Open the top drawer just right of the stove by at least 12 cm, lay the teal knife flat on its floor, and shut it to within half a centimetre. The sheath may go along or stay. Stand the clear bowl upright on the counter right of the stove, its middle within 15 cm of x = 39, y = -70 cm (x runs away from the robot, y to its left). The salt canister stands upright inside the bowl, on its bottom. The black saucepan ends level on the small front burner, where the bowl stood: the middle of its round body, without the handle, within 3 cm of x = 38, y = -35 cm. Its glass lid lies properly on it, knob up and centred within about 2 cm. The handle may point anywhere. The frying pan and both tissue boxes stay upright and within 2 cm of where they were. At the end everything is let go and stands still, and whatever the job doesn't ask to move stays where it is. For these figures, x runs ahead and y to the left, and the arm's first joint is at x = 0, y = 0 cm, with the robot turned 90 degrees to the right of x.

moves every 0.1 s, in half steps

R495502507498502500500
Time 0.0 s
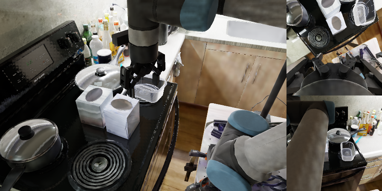C540 R502602372500600500577499563085

R478508526496506502500
R457520556491512507500
R436532590487520511500
R425544625483526516500
R420556664482532518500
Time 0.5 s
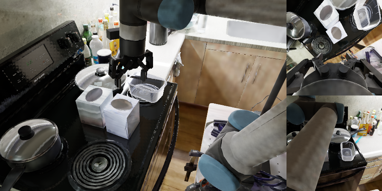C540 R490608390492599492585511552085

R430570701480534522500
R447582734480538528500
R475594759483542532500
R511604778485544535500
R550614787487546537500
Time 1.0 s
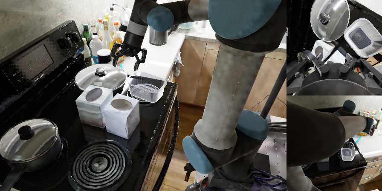C540 R483627447465593486591537520085

R546576683492530525500
R570580676496530524500
R603592692499532528500
R595584668500530524500
R612582647502528524500
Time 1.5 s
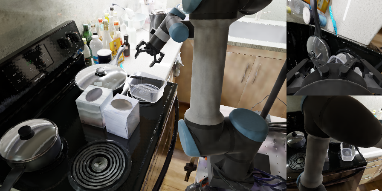C540 R501646489444583496583556498085

R637590644504532526500
R695620679507540534500
R692608644509538529500
R676594609510532523500
R651578577508526519500
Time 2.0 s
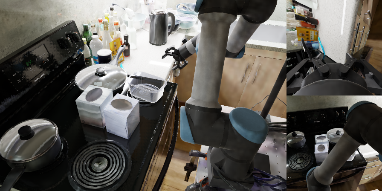C540 R540668521430569518566573482085

R615560548507520513500
R571538526505512510500
R531518509502506504500
R508508499
R500504498
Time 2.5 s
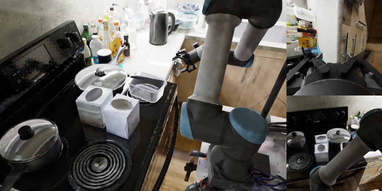C540 R552674526428564526561577479085

R500504496
R500504496
R500504496
R500504498
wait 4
R500520502500500504500
R499568508503498514500
R499624512506498524500
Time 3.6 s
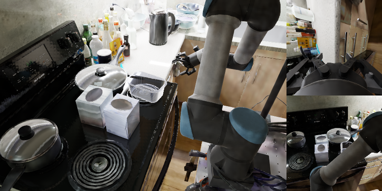C540 R552678526426562525559578480085

R499658506511500531500
R498652496511502529500
R497610492510502521500
R500550498505500510500
R502512502
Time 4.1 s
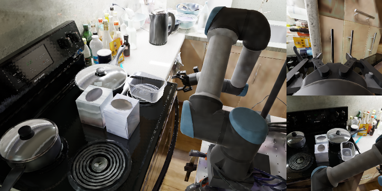C540 R551707525416545529543589485085

R502496504
R502496504
R502496504
R502496504
R500496504
R500498502
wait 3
R492500503500500500460
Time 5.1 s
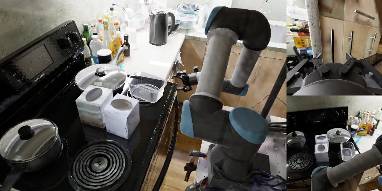C540 R551707526416545529543589485085

R486504505500500500460
R476508506500500502460
R472514504500500502460
R468516503500498502475
R468518505500498502486
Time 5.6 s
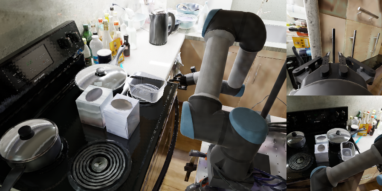C540 R547708527415545529542589486029

R468518505
R470518505
R472520502
R474522504
R478520502
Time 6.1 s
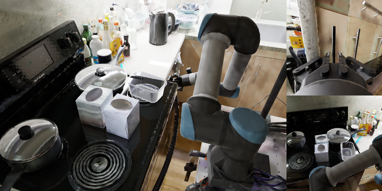C540 R541711529415544529542590486028

R482516502
R496512496497500494500
R507510493495500490500
R521506490492500481500
R525504488490500475500
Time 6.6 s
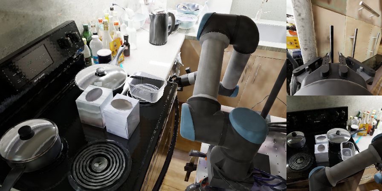C540 R542712528419551528549586484028

R529502487489500471500
R531502485490500473500
R531502485490500475500
R531502485490500477500
R531502485492500479500
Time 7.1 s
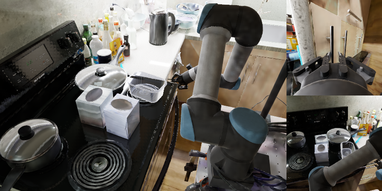C540 R548712526430567524564574479028

R531502485492500479500
R531502485492500479500
R531502485492500481500
R533502485492500483500
R533502485493500485500
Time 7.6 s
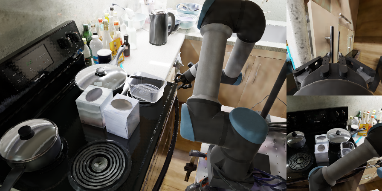C540 R556712524442579520575561475028

R533504485493500487500
R533504485495500488500
R533504485495500490500
R533502485495500490500
R533502485495500490500
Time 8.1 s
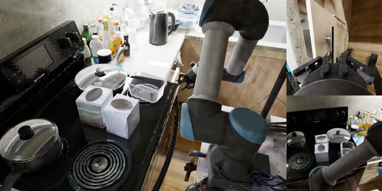C540 R562712522448584517580554474028

R535502485497500492500
R535504485497500492500
R535504485497502494500
R533504485495502494500
R533502485498500496500
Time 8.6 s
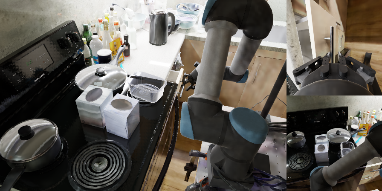C540 R570712519453587516582549472028

R533502485497500494500
R533502485
R533502485495500494500
R533502485
R535502485497500494500
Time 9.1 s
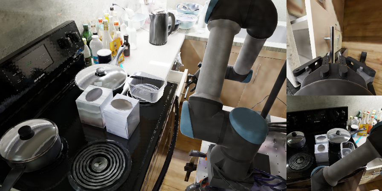C540 R576711517456589515584546472028

R535502485
R533502485498500496500
R533502485498500496500
R533502487497500494500
R535502487
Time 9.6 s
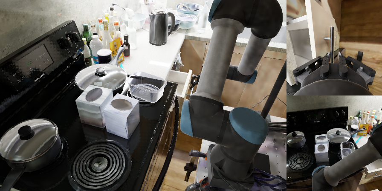C540 R584711514459590514586543472028

R533502487498500496500
R533502485498500496500
R533502485495500494500
R533502485497500494500
R533502485
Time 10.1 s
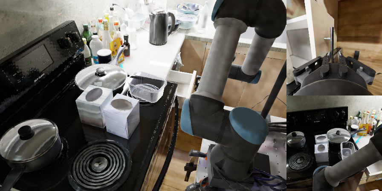C540 R591711512462592513587540471028

R533502485498500496500
R533498485
R533496485498502496500
R529462487
R525432490
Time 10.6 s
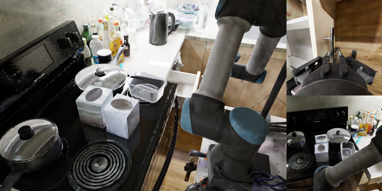C540 R597710510464592513588538470028

R512396495498500496500
R498384498497500494500
R470382505495500488500
R451390512492500483500
R451422512492500483500
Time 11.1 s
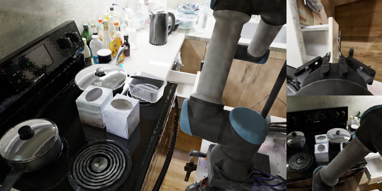C540 R593683511472595510590530469028

R463446511495500486500
R482478504
R492490503
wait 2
R494500501
R483500508498504504500
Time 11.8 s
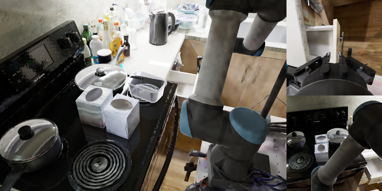C540 R589678512476597508591526469028

R465500517497508506500
R446502527495514510500
R427504533493516511500
R409506538491522513500
R393506542487524515500
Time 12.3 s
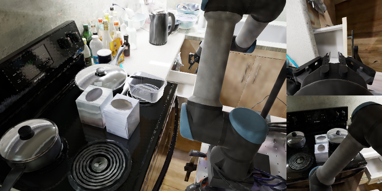C540 R577677518470595508586530459028

R377506543485528517500
R365506542482528520500
R353506537480530520500
R344506532476530520500
R336506525474532520500
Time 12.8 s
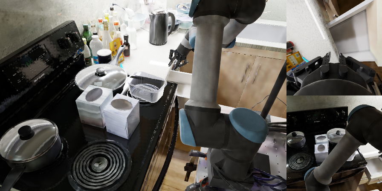C540 R543677528456590503567534434028

R333506519472530519500
R332506509470530519500
R333506501467528515500
R335506493465528515500
R342506488467526513500
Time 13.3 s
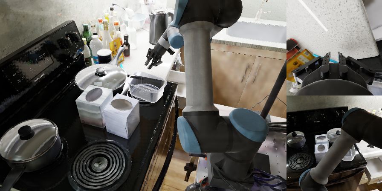C540 R505676530445583494545523414028

R352506481467524511500
R365506478469520509500
R379506475470518507500
R395506475474514506500
R416508477478512504500
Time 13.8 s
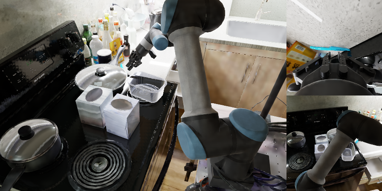C540 R477676526438577485530506405028

R436508482482508502500
R463508487488506501500
R481508492494502501500
R496508496
R498510496
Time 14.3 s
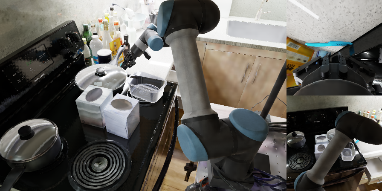C540 R471676524437575483527501404028

R500510496
R500510498
R500510498
R500506498
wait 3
R492504503
R487508507500502500500
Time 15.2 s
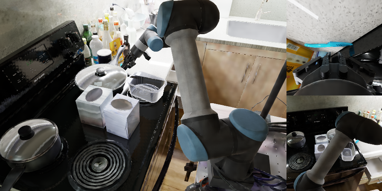C540 R470677524437575482527500404028

R479510512500504500500
R477510516500506500500
R474512518500506500500
R474512518500506500500
R481518512
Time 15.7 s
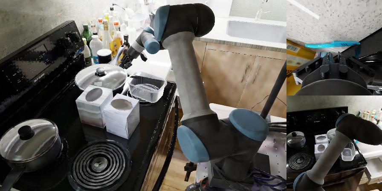C540 R465680527436576484523499403028

R491520509
R502522504502502500500
R510516505502504500500
R520510502500506500500
R528502503500508500500
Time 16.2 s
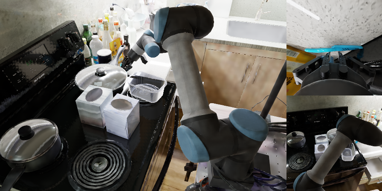C540 R467685527436576486521499402028

R534498503500508500500
R534494503502508500500
R535494505500508500500
R534494503500508500500
R537492505500508500500
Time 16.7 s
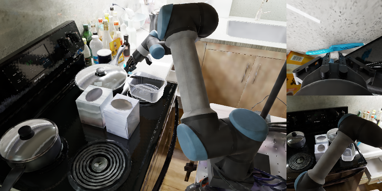C540 R474685528435575490515499401028

R536494503502508500500
R537494505502510500500
R537492505502510500500
R539492505500508500500
R537494505500508500500
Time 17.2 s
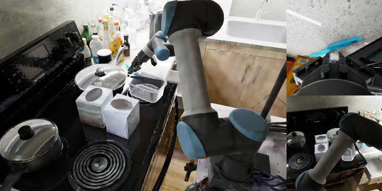C540 R481685528434575494509499400028

R524494504
R522492504502506500500
R524492504
R526492504502506498500
R516476503
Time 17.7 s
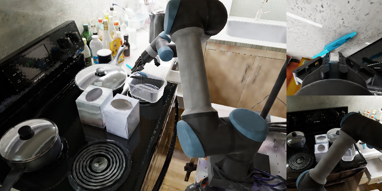C540 R486685528434575496505499400028

R506458503
R498444504
R494444503
R496460502
R498476504
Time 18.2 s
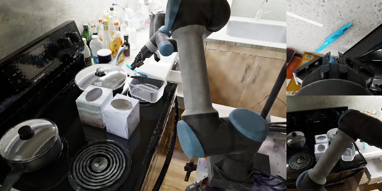C540 R485677528435576497504499400028

R500488504
R500490504
R502490504
R502490504
R500492502
R500496502
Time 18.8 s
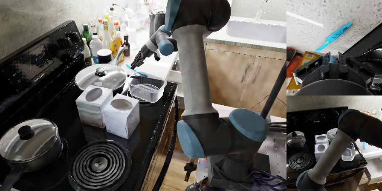C540 R485676528435576497504500400028

hold
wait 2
R500500502500506498500
R500500504497508494500
R501502508495518486500
R501504512492522481500
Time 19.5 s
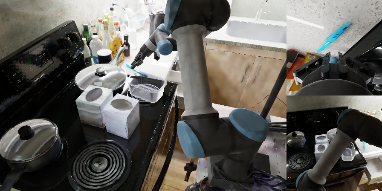C540 R486676529437578499499498400028

R501506514492530477500
R501506514490530475500
R501504514490530473500
R501502514492530475500
R499502508495518484500
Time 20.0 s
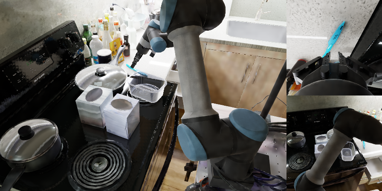C540 R486677533456590507473494404028

R499504508495518486500
R499504508495518484500
R501508508492520483500
R501510506493518485500
R501512506493516485500
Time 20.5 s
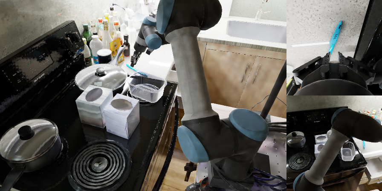C540 R487676535468594508459494409028

R500514504495518484500
R500514502495514488500
R500514502495512490500
R498512502493510491500
R498514502493512489500
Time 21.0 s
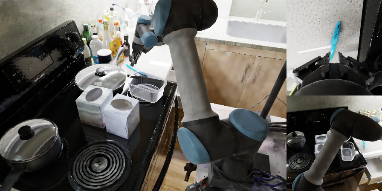C540 R487676537478597508449496414028

R500514500495512488500
R500514500495512490500
R500512500495508494500
R498512500495508494500
R500514500495508492500
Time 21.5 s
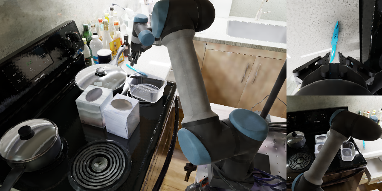C540 R487677538484599508442497418028

R500514502495510488500
R500514502495510488500
R500514502495510490500
R500514498495508494500
R500514498495508494500
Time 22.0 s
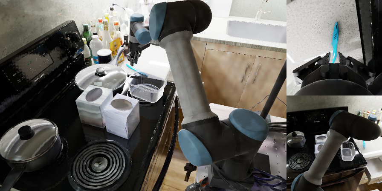C540 R487677539492599506436499423028

R500514498495508492500
R500514500495506494500
R498512498
R498512496
R500512496
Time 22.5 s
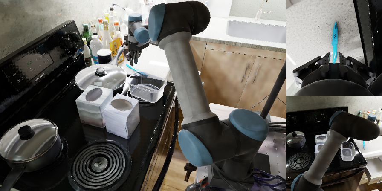C540 R487677539494600505434500425028

R500512496
R500510498
R500506498
hold
hold
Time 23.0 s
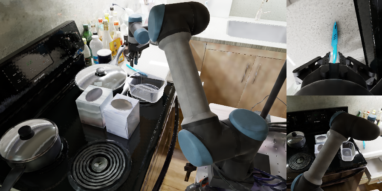C540 R487679539495600504434500425028

hold
R494504503
R490510503
R487516507500504500500
R485520507
R487522509
R490524505
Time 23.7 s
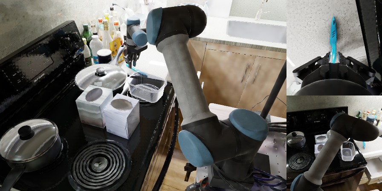C540 R485682540495600504433499426028

R496520504
R498514502
R498508502
R498504502
R500506502
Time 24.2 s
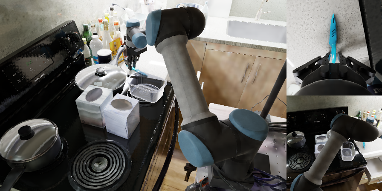C540 R484685540495600504433499426028

R500504502
R500504502
hold
R500500502502502500472
R500498502502502500472
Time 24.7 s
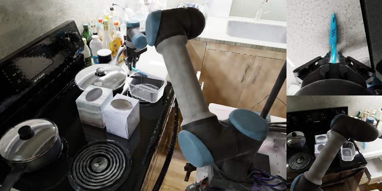C540 R484686540495600505432500426022

R500498500500500500473
R500490498500500500482
R500490500500500500482
R500488500500500500482
R504478502
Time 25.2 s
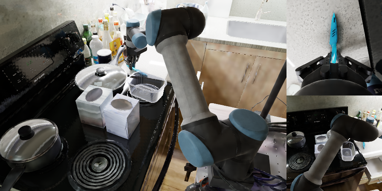C540 R484685540495600504432500427017

R508466503
R534446497
R557434491
R559440489
R546454494
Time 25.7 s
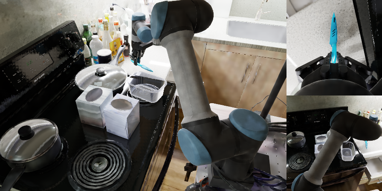C540 R493676538495600504432500426017

R522476498
R510484499
R500490500
R500490500
R500490500
R500490500
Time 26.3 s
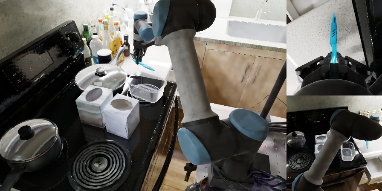C540 R495674538495600504432500426017

R500492500
R500496502
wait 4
R502500500
R506500499500496500490
R510500499500492498490
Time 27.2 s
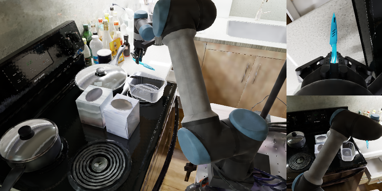C540 R496673538495600504433500426017

R516500499500486498490
R524502496500482498490
R530502495500476498490
R534504495500472498490
R538504495500468498490
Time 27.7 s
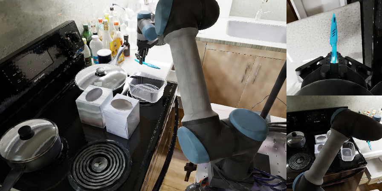C540 R501674537496600503447500415017

R544504494500466498490
R547504492500464498490
R549504492500460498490
R551506489500456498490
R553504487500454498490
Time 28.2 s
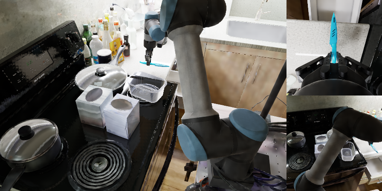C540 R511675536496600502472500404017

R557506485500454498490
R559506483500452498490
R559506483500450498490
R559506481500448498490
R559506481500448498490
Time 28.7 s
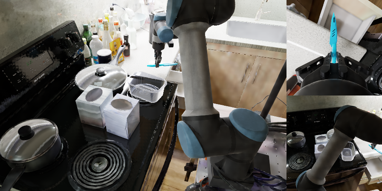C540 R525676532497600500515500401017

R558506479500448500490
R558506477498448500490
R556506475498450500490
R554506475498450500490
R552506473498450500490
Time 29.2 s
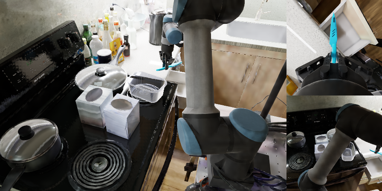C540 R538677526497600497553499415017

R552506473498450500490
R548506474498454500490
R546506474500456500490
R542504474500458502490
R540504474500460502490
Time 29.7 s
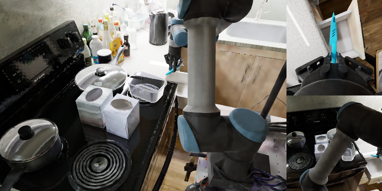C540 R548678521498600495580499439017

R536504477498462502490
R532506477498466500490
R528504479498470500490
R526504482498474500490
R523502484500478502490
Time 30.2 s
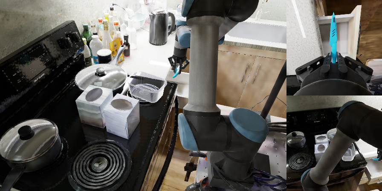C540 R555679516498600494592499461017

R517504486500482502490
R511502489500488500490
R507502493500492500490
R504502496
hold
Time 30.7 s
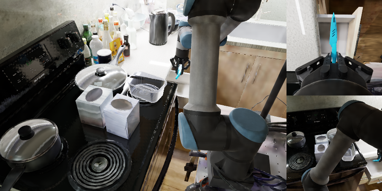C540 R557679515498600494595500468017

hold
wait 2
R504548504
R514652505
R524744494
R522732482
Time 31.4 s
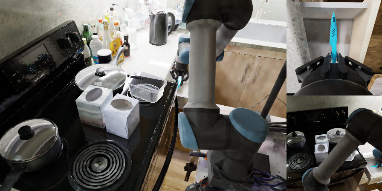C540 R559707515498600494595500468017

R513626483
R503538492
R502504496
R502506496
R502506496
R500504498
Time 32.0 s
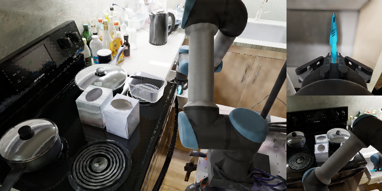C540 R560717513498600494595500468017

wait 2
R500504498
R500508500
R500510500
R500510500
R500508502
R500508502
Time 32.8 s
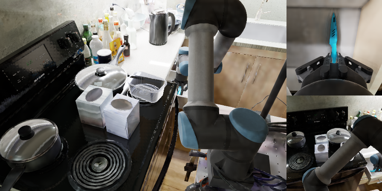C540 R560719513498600493595500468017

R500508502
R500508502
R500504502500500500514
R500500504500500500510
R500496504500500500510
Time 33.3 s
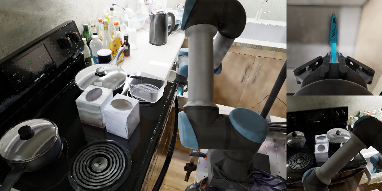C540 R560720513498600493595500468026

R500496504
R500482504
R500468504
R507430505
R514404505502500502500
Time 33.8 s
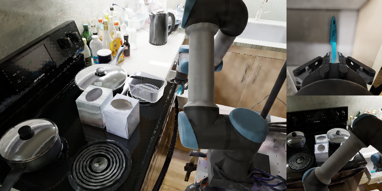C540 R561713513498600493595500468028

R539390507507500507500
R559396507509500511500
R581408511511502515500
R591416512511502515500
R597424511512502517500
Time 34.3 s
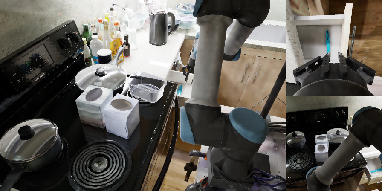C540 R577693515488599500594511468028

R597426511512500517500
R595428510512500517500
R593430510511500515500
R569444510509500511500
R547458510507500507500
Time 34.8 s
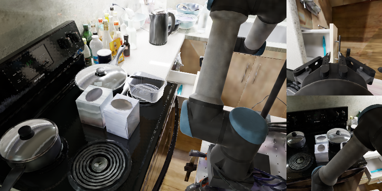C540 R595680516477597506592524469028

R521476506
R510484505
R503490506
R503490506
R500494504
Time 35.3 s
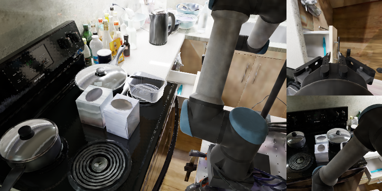C540 R598678517476597508592526469028

hold
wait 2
R506522497
R521578486
R535648467
R540690448
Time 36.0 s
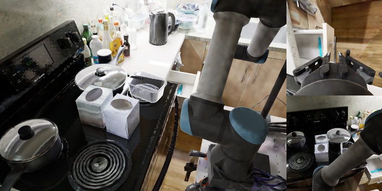C540 R602693514476597509592526470028

R533682439
R519632448
R507566469
R499524486
R497508492
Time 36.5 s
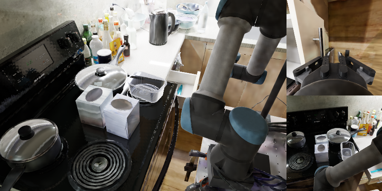C540 R606713507476597509592526470028

R497508492
R497508494
R497508494
R498506496
R500504496
hold
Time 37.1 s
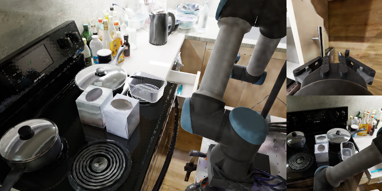C540 R605714507476597508592526469028

hold
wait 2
R488502503502500504500
R477502508503500508500
R473502508503500508500
R473502510503500508500
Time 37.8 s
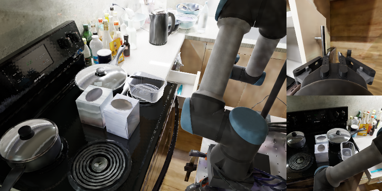C540 R602714508472596509591529470028

R471502511503500508500
R465502513503500510500
R467500511503500510500
R467500513503500510500
R467502513503500510500
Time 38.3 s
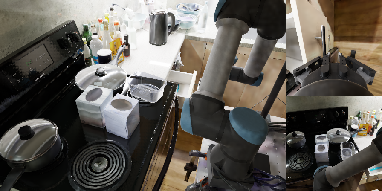C540 R596715510466593511588536470028

R465502513503500510500
R467502513503500510500
R467500513505500510500
R467500513505500510500
R465500513505500510500
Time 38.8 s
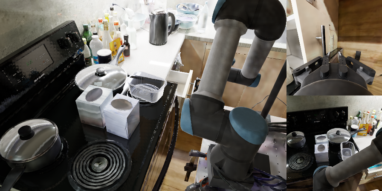C540 R589715512459590514585543471028

R467500513503500510500
R467502513503500510500
R467500513503500510500
R465500515503498510500
R467500515503498510500
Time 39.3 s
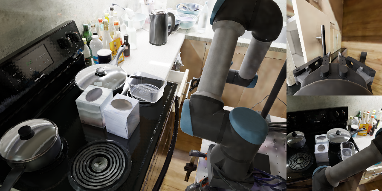C540 R582716514453587515582550472028

R467500515505500510500
R467500513505500510500
R465500513505500510500
R467500513503500510500
R467500513503500510500
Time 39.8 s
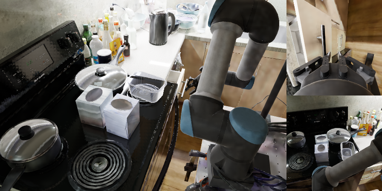C540 R575716517447583518578556473028

R467500513503500510500
R465500515505500510500
R467500515505500510500
R467500515503498510500
R467500513503498510500
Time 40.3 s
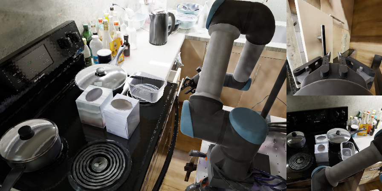C540 R569717519441579520574562475028

R465500513503500510500
R467500513505500510500
R467500513503500508500
R467500513505500508500
R465500515503500508500
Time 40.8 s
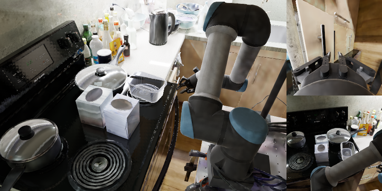C540 R561717521436574522570568476028

R467500515505500510500
R467498513503500506500
R469498513
R467498513
R469498513500498502500
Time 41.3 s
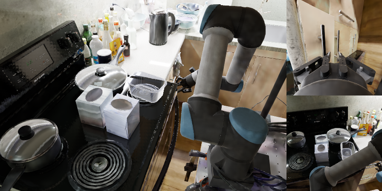C540 R555718523434571523568570477028

R467498513
R467498513
R471498513
R477496510
R481496510
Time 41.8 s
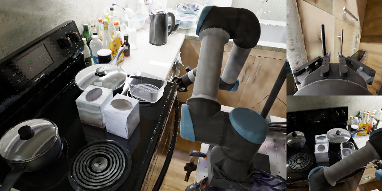C540 R548718525433571522567570477028

R487496507
R492498505
R496498504
R494498505
R494498505
R494498505
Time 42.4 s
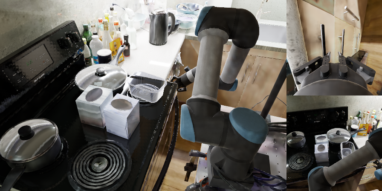C540 R547718526433571522567570477028

R494498505
R494496505
R494496505
R494496505
R494496505
R496496504
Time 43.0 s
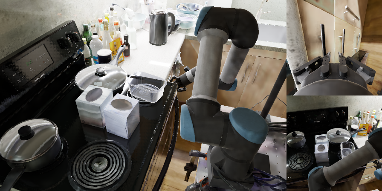C540 R546718526433571522567570477028

R504498502
R512498499
R526486494
R531474491
R534436475497500492508
R533408461497500484508
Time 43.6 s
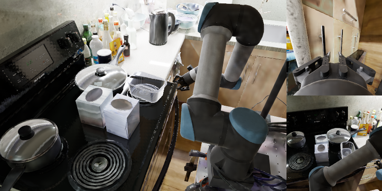C540 R551714524434572521568570477028

R519382448492500475508
R505380445491500469500
R493376440489502465500
R490378439491500465500
R488380435489502469500
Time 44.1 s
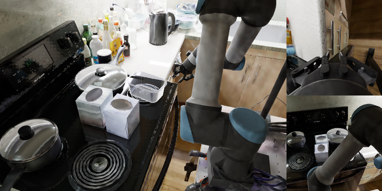C540 R552686509455588515584547472036

R486384431489502471500
R479390424492506473500
R473394418492506477500
R466404411494508482500
R461410405495510486500
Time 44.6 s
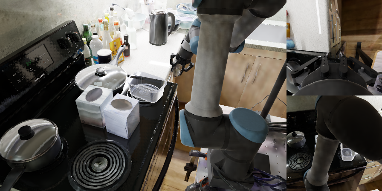C540 R546662491473596510589529465036

R459420401495512488500
R457422399495512490500
R455424398495512490500
R455424396497512492500
R455424398497514492500
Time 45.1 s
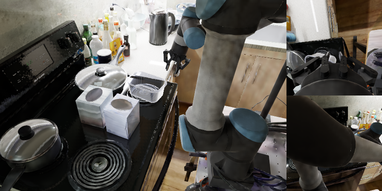C540 R536645469481598509587521456036

R455424398497514492500
R455426400495512490500
R457428399495512490500
R467444423497510494500
R477458446500508496500
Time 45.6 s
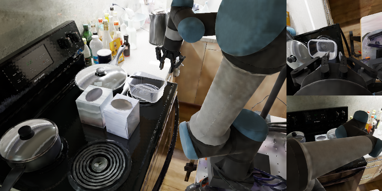C540 R527631448488599507584514447036

R490480477
R497490490
R500496500
R500496500
R500496500
R502496500
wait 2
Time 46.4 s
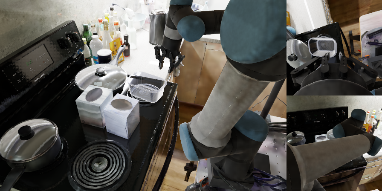C540 R526629446488599507583514447036

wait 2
R500506500
R500514500
R500524500
R500532500
R500536498
R500536498
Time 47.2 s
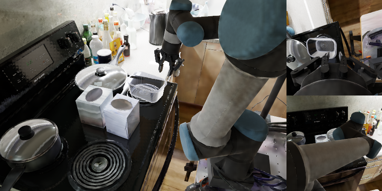C540 R526634446488599508583514447036

R500536498
R500536498
R500538496
R500536496
R500536496
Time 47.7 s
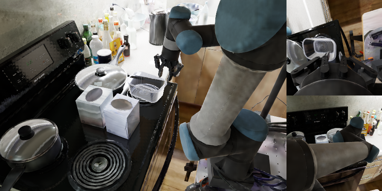C540 R526641446488599508583514447036

R500536496
R500538496
R498538496
R498538496
R498536496
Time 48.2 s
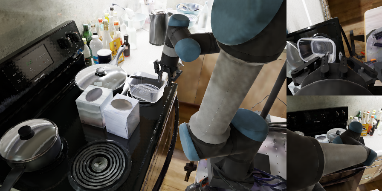C540 R526647446488599508583514447036

R500536498
R498536498
R498538498
R496536498
R496534498
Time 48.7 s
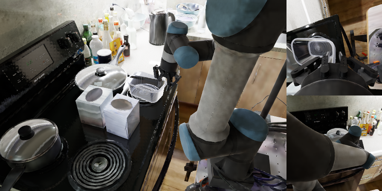C540 R525655447488599508583514447036

R496530496
R498520496
R500510496
R500504496498500500464
R500504496500500500464
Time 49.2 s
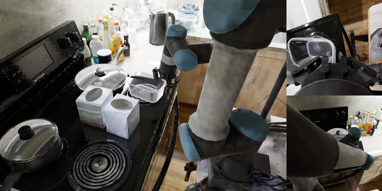C540 R525657446488599508583514447027

R500502498500500500466
R500500498500500500481
R500498498498500500489
R500498498500500500489
R502482500500500500489
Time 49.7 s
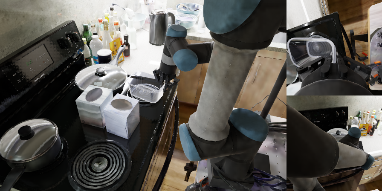C540 R525657446488599507583514446011

R504466502
R515438529
R525422556
R532416584
R532424589
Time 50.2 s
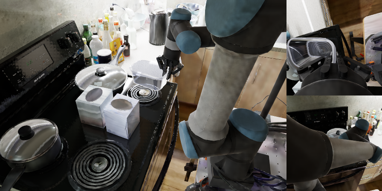C540 R530643456489599507583513446011

R525446574
R517462553
R506484524
R503492510
hold
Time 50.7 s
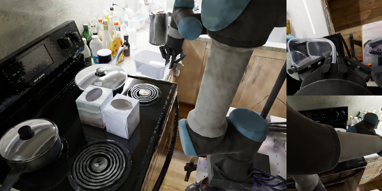C540 R533636465489599507583514446011

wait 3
R499502514
R499510552
R497522605
R497538651
R500560679
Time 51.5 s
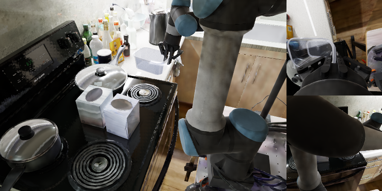C540 R532641484488599507583514446011

R503582690
R504600684
R504604662
R505594624
R503564578
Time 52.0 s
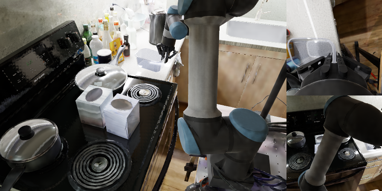C540 R533662520488599507583514446011

R501530536
R501508512
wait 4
R498504500
R500508500
R500512500
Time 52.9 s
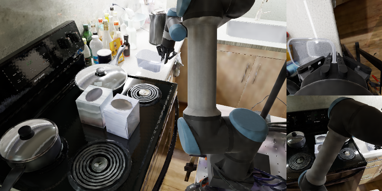C540 R533665523488599508583514447011

R500516500
R498518498
R500518496
R500516496
R500516496
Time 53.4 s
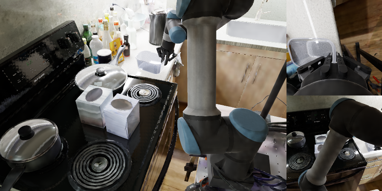C540 R534667523488599508583514447011

R498510496500500500524
R500506496500500500524
R500500496500500500524
R500498496498500500514
R500484496
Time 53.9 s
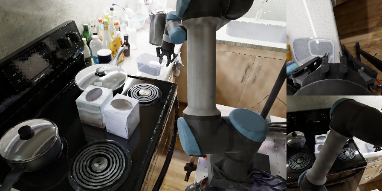C540 R534668523488599507583514446035

R501468494
R493438495500492498540
R482416498502484498540
R460418502502470496540
R444436505502462496536
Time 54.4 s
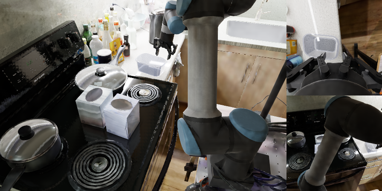C540 R531656522489599506588513454061

R434450506499456494524
R432452506499458494511
R432454506499458492500
R432456506499458494500
R434458506499456494500
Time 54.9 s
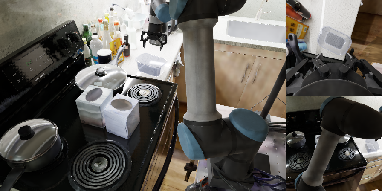C540 R516645524492600503599508486085

R434458504499458494500
R434458504499458492500
R432458506499458492500
R434458506499456494500
R434458506499456494500
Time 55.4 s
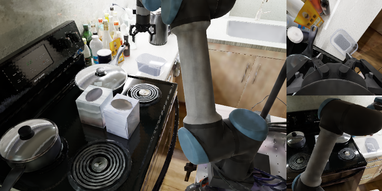C540 R501635526496600501598504519085

R436460504499458494500
R436462506499460492500
R452472502499470494500
R466480503500478496500
R486494499498490498500
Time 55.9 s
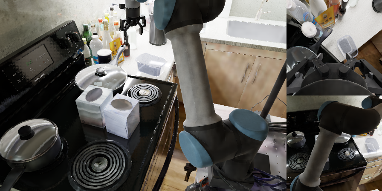C540 R488627527500600500589500546085

R494498499
R500502496
hold
hold
R478514504500492500500
R423542517500470500500
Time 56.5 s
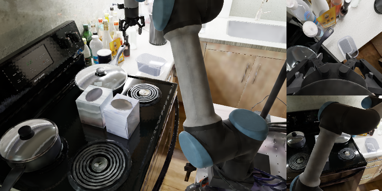C540 R485628528500600500587500550085

R356582525500446500500
R313610519500430500500
R319618502500432500500
R371588491500452500500
R437546492500476500500
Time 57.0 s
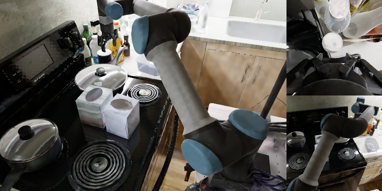C540 R452649530500600500557500582085

R484512495
hold
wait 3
R500508500
R498514500
R498522500
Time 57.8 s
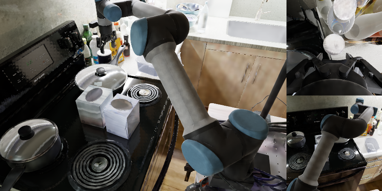C540 R451651530500600500556500583085

R498528500
R500534498
R500534498
R498534500
R496532502
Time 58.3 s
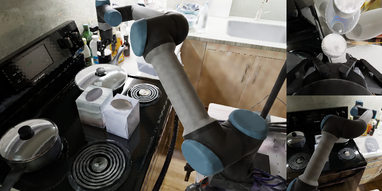C540 R450657530500600500556500583085

R492532503
R490528505
R490528505
R492526505
R496522500
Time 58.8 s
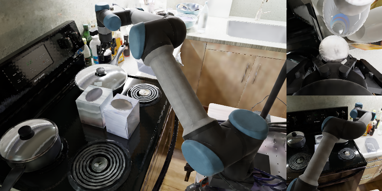C540 R449663531500600500556500583085

R498516500
R498510500
R498504500
R498502500500502500462
R500502500500502500462
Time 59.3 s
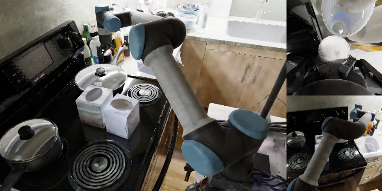C540 R449664531500600500556500583083

R500500500500500500463
R500498500500500500467
R506482497500500500467
R510466497500500500467
R520424494
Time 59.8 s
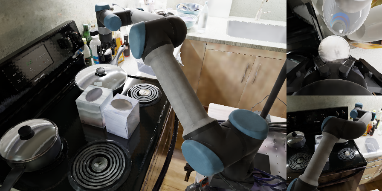C540 R450661530500600500556500583080

R526390494502500502490
R526360494505500508490
R520356496505500514490
R526356494506500518490
R535358491508500519490
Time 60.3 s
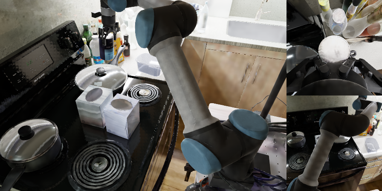C540 R455634529492600502556503583080

R559374483508500517490
R574386477507500515490
R568420480505500510490
R551440485505500506490
R524468494
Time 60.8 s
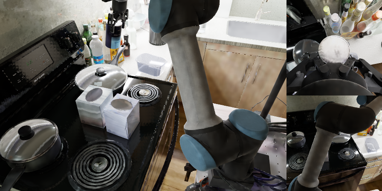C540 R468616524484599505555505583080

R512478497
R502486502
R502488502
R500490502
R500494500
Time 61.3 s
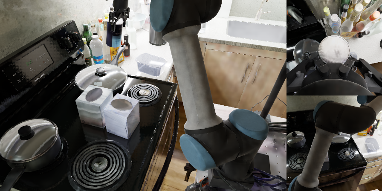C540 R469615524484599505555504583080

R500496500
hold
hold
hold
R529514509498506498490
R603548527495516490490
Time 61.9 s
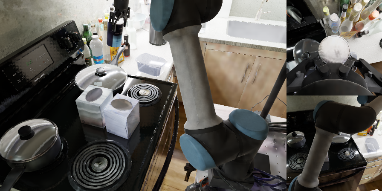C540 R472616525485599505557504582080

R694590541492528483490
R752616534490534477490
R746612514490534479490
R677580498491524485490
R584538497495512492490
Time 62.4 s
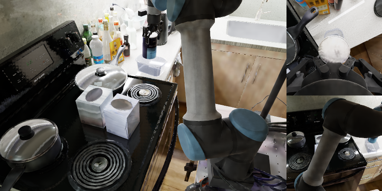C540 R517637530499600500574501567080

R522510498
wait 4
R500508498
R500514500
R500524500
R500532500
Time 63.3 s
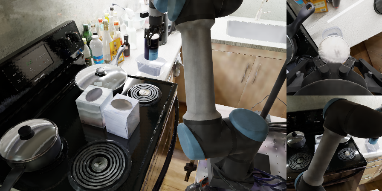C540 R519638530500600500574500567079

R500540498
R500540498
R500542498
R500542498
R500544498
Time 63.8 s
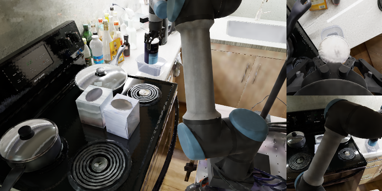C540 R519646530500600501574500567079

R500542498
R500542498
R500542498
R500544498
R500544498
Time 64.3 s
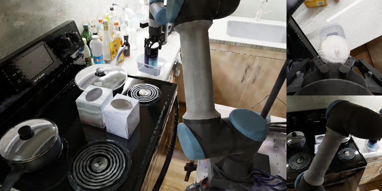C540 R519653530500600501574500567079

R500544498
R500544498
R500540498
R500536498
R500528496
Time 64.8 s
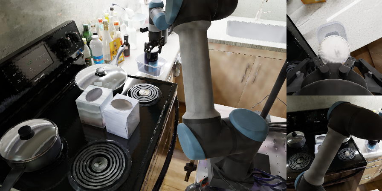C540 R519659530500600501574500567079

R500526496
R500522496
R500520498
R500516498498500500514
R500512498498500500506
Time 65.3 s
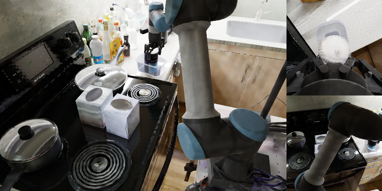C540 R519661530500600501574500567081

R500510498498500500506
R500508498
R507496489
R513480483
R514440481
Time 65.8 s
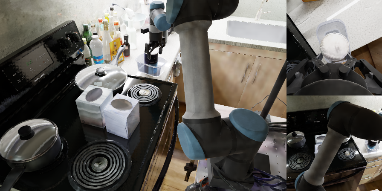C540 R520660529500600500574500567085

R511410483
R501394466504512502470
R491400449510522503470
R481416427514534505472
R475430422516536505487
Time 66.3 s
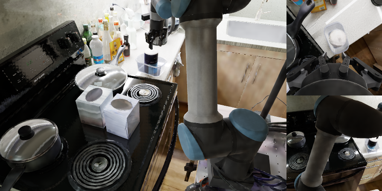C540 R519638518498600507583498555055

R472440416517540507500
R473440418517540507500
R475440418517540507500
R475440418517538507500
R474440416517538507500
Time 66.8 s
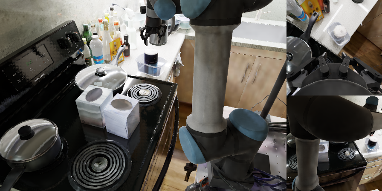C540 R514625502497598520596497529055

R474440416517538507500
R477444418517538507500
R477446422516538505500
R483460439512528503500
R486470457508520503500
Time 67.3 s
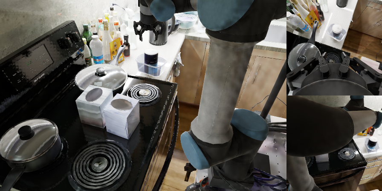C540 R508612484501594533600499500055

R494490480502508502500
R497498490
R500504498
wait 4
R494504497
R471506489
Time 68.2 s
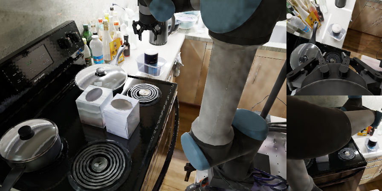C540 R507610481501594534600500496055

R438512475498502496500
R404516460497502494500
R374522441499502492500
R350526421501502490500
R328530397503502490500
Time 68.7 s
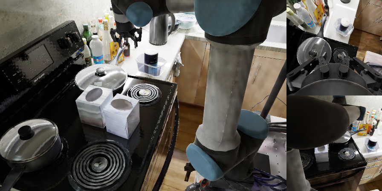C540 R481615469507594534600494495055

R316532374507502489500
R310534346511500489500
R311536320517498490500
R317538295519496492500
R329538274524496496500
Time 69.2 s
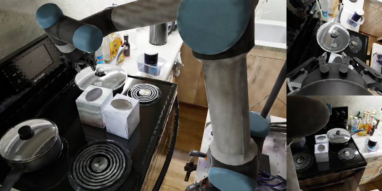C540 R439623430513589544599488495055

R346538259526494500500
R367538249528492503500
R391538247527490508500
R414534253525490510500
R437530267523488512500
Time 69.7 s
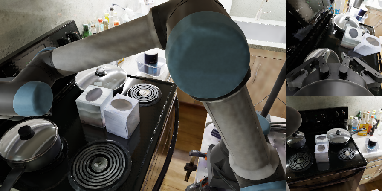C540 R413630373506578562600492500055

R455526291521488512500
R472524326517490513500
R484518369513492511500
R493512420507496507500
R497506466
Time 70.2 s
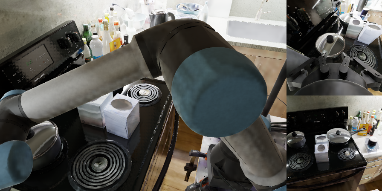C540 R408634341496571571600500506055

R497502492
hold
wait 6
R498510500
R494516501
R492524503
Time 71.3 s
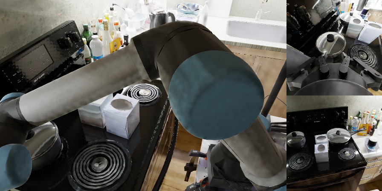C540 R407636340496571571600500506055

R490528503
R490530503
R490530503
R488528503
R488530503
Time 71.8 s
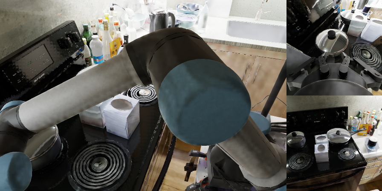C540 R405642341496571571600500506055

R488530503
R488528505
R490528505
R490528505
R492530503
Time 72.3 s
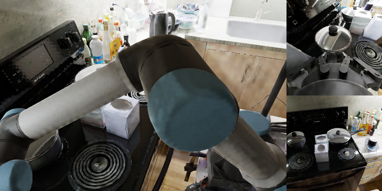C540 R403649341496571571600500506055

R494532503
R496532502
R498532502
R498532504
R500532504
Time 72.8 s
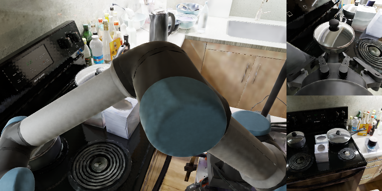C540 R402656341496571571600501506055

R502532504
R502530502
R502520502
R502510502
R502502502500500498460
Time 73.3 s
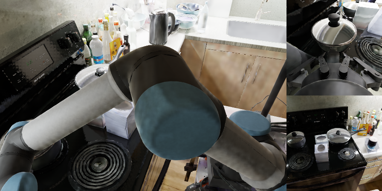C540 R402660341496571571600500506054

R502500502500500498460
R502498502500500500460
R500498502500500500462
R500496502500500500467
R500496500500500500467
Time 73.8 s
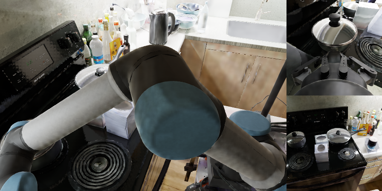C540 R402660341496571570600500506033

R504482502500500500467
R508468503
R525448508500492500490
R537436511500486502490
R562424519500472502490
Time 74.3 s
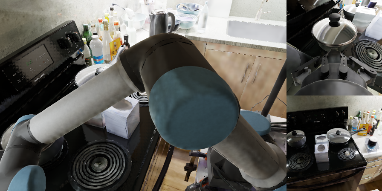C540 R407654342492571570599499512033

R574416523500464502490
R581414531502456502490
R577414535502458502490
R572420542500458502490
R570422546500458502490
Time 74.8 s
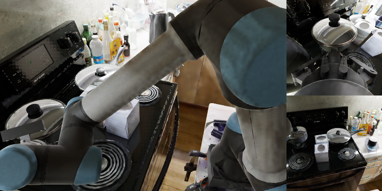C540 R423639348473571565592499540033

R567426550500456502490
R565428552500458504490
R565430552500458504490
R565430552500458504490
R565430552500458502490
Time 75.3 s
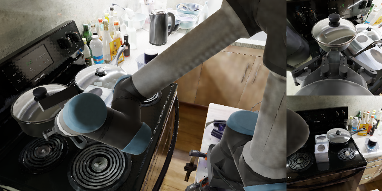C540 R440625361451571550571499571033

R565430552500458502490
R565430552500458502490
R567430552500458504490
R565428552500458504490
R567430550502458504490
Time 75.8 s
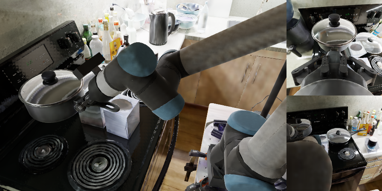C540 R454613371438572532546500589033

R567432550502458504490
R569434550502458502490
R565434548500458502490
R562436547502460502490
R547446536502470504490
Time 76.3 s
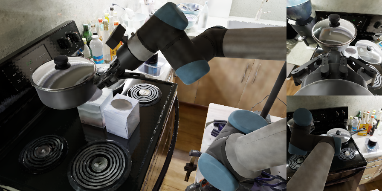C540 R469600382431572509515501599033

R532458525502478504490
R513474511502490504490
R505482506
R500488500
R500490498
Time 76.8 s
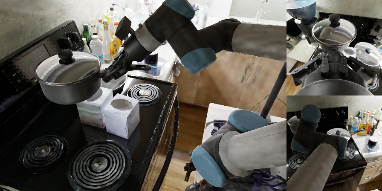C540 R473596386430571503506501600033

R500490498
R500490498
R500492500
R500494500
hold
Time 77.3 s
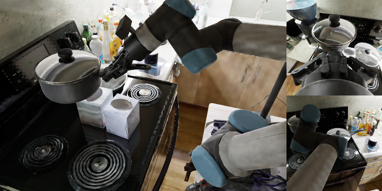C540 R473595385429571504505500600033

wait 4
R501504508
R508512527500502496490
R519526555499504494490
R534542583499506492490
R548554606499508492490
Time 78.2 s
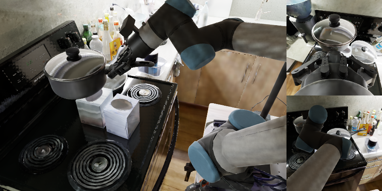C540 R476598394431572506507499600033

R563564623499510492490
R578570632497512492490
R594572632497512494490
R608572629496514496490
R619570620496514500490
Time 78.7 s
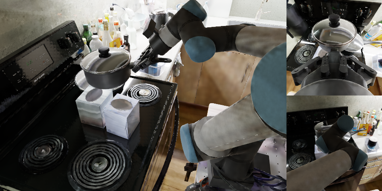C540 R494612423435575512516499599033

R624566609496516502490
R625560595499514506490
R622554579499516508490
R614548564499514508490
R601540549501514508490
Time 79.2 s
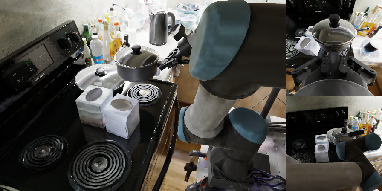C540 R525624446434573520529500596033

R584534537501512508490
R562526525501510508490
R539518513500506504490
R516512503
R502508496
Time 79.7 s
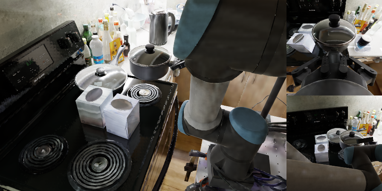C540 R536628452433570526535499594033

R498508496
R498506496
R498508496
R497506494
R498504496
hold
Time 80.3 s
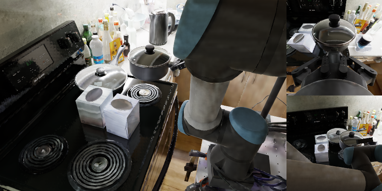C540 R536628451433570525535499594033

hold
R500510502
R501532508
R501560512
R497584512
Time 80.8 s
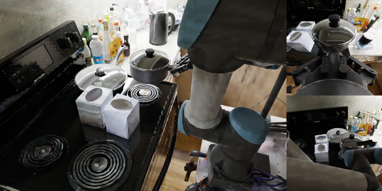C540 R536633452433570525535499594033

R495598507
R490600499
R489590491
R489570489
R491544491
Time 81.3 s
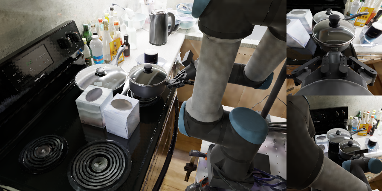C540 R534654452433570525535499594033

R495520494
R498506496
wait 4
R500502500
R500506500
R500508500
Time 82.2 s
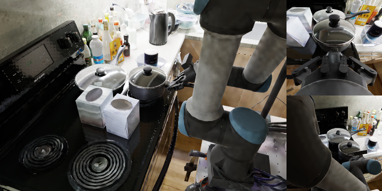C540 R534657451433570525535500594033

R500508500
R500510500
R500514500
R500514500
R500510500
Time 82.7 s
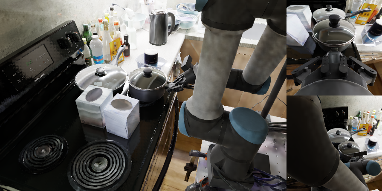C540 R534659451433570525535500594033

R500508500
R500508500
R500506500498500498522
R500500500498500498522
R500498500498500500522
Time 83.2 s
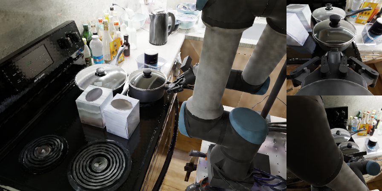C540 R533660451433570525535500594039

R500498500500500500516
hold
R502500500
R504486498
R504472498
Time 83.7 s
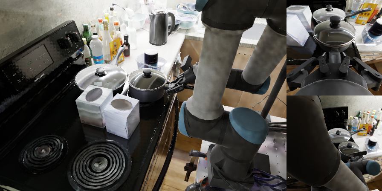C540 R533658451433570525535500594055

R506436499500500498530
R510410499500500498530
R520392496500500498528
R528394494500500500516
R526420494
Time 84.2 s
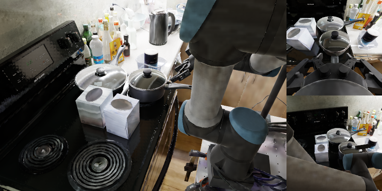C540 R536638450433570524535501594085

R520442496
R510476497
R506488499
hold
hold
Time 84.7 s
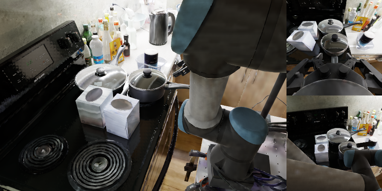C540 R538633450433570524535501594085

hold
hold
hold
hold
hold
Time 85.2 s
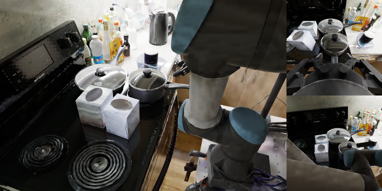C540 R538633450433570524535501594085

hold
hold
hold
hold
hold
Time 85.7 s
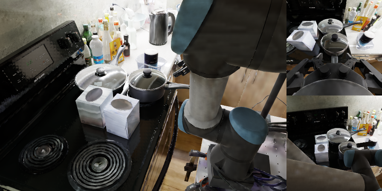C540 R538633450433570524535501594085

done
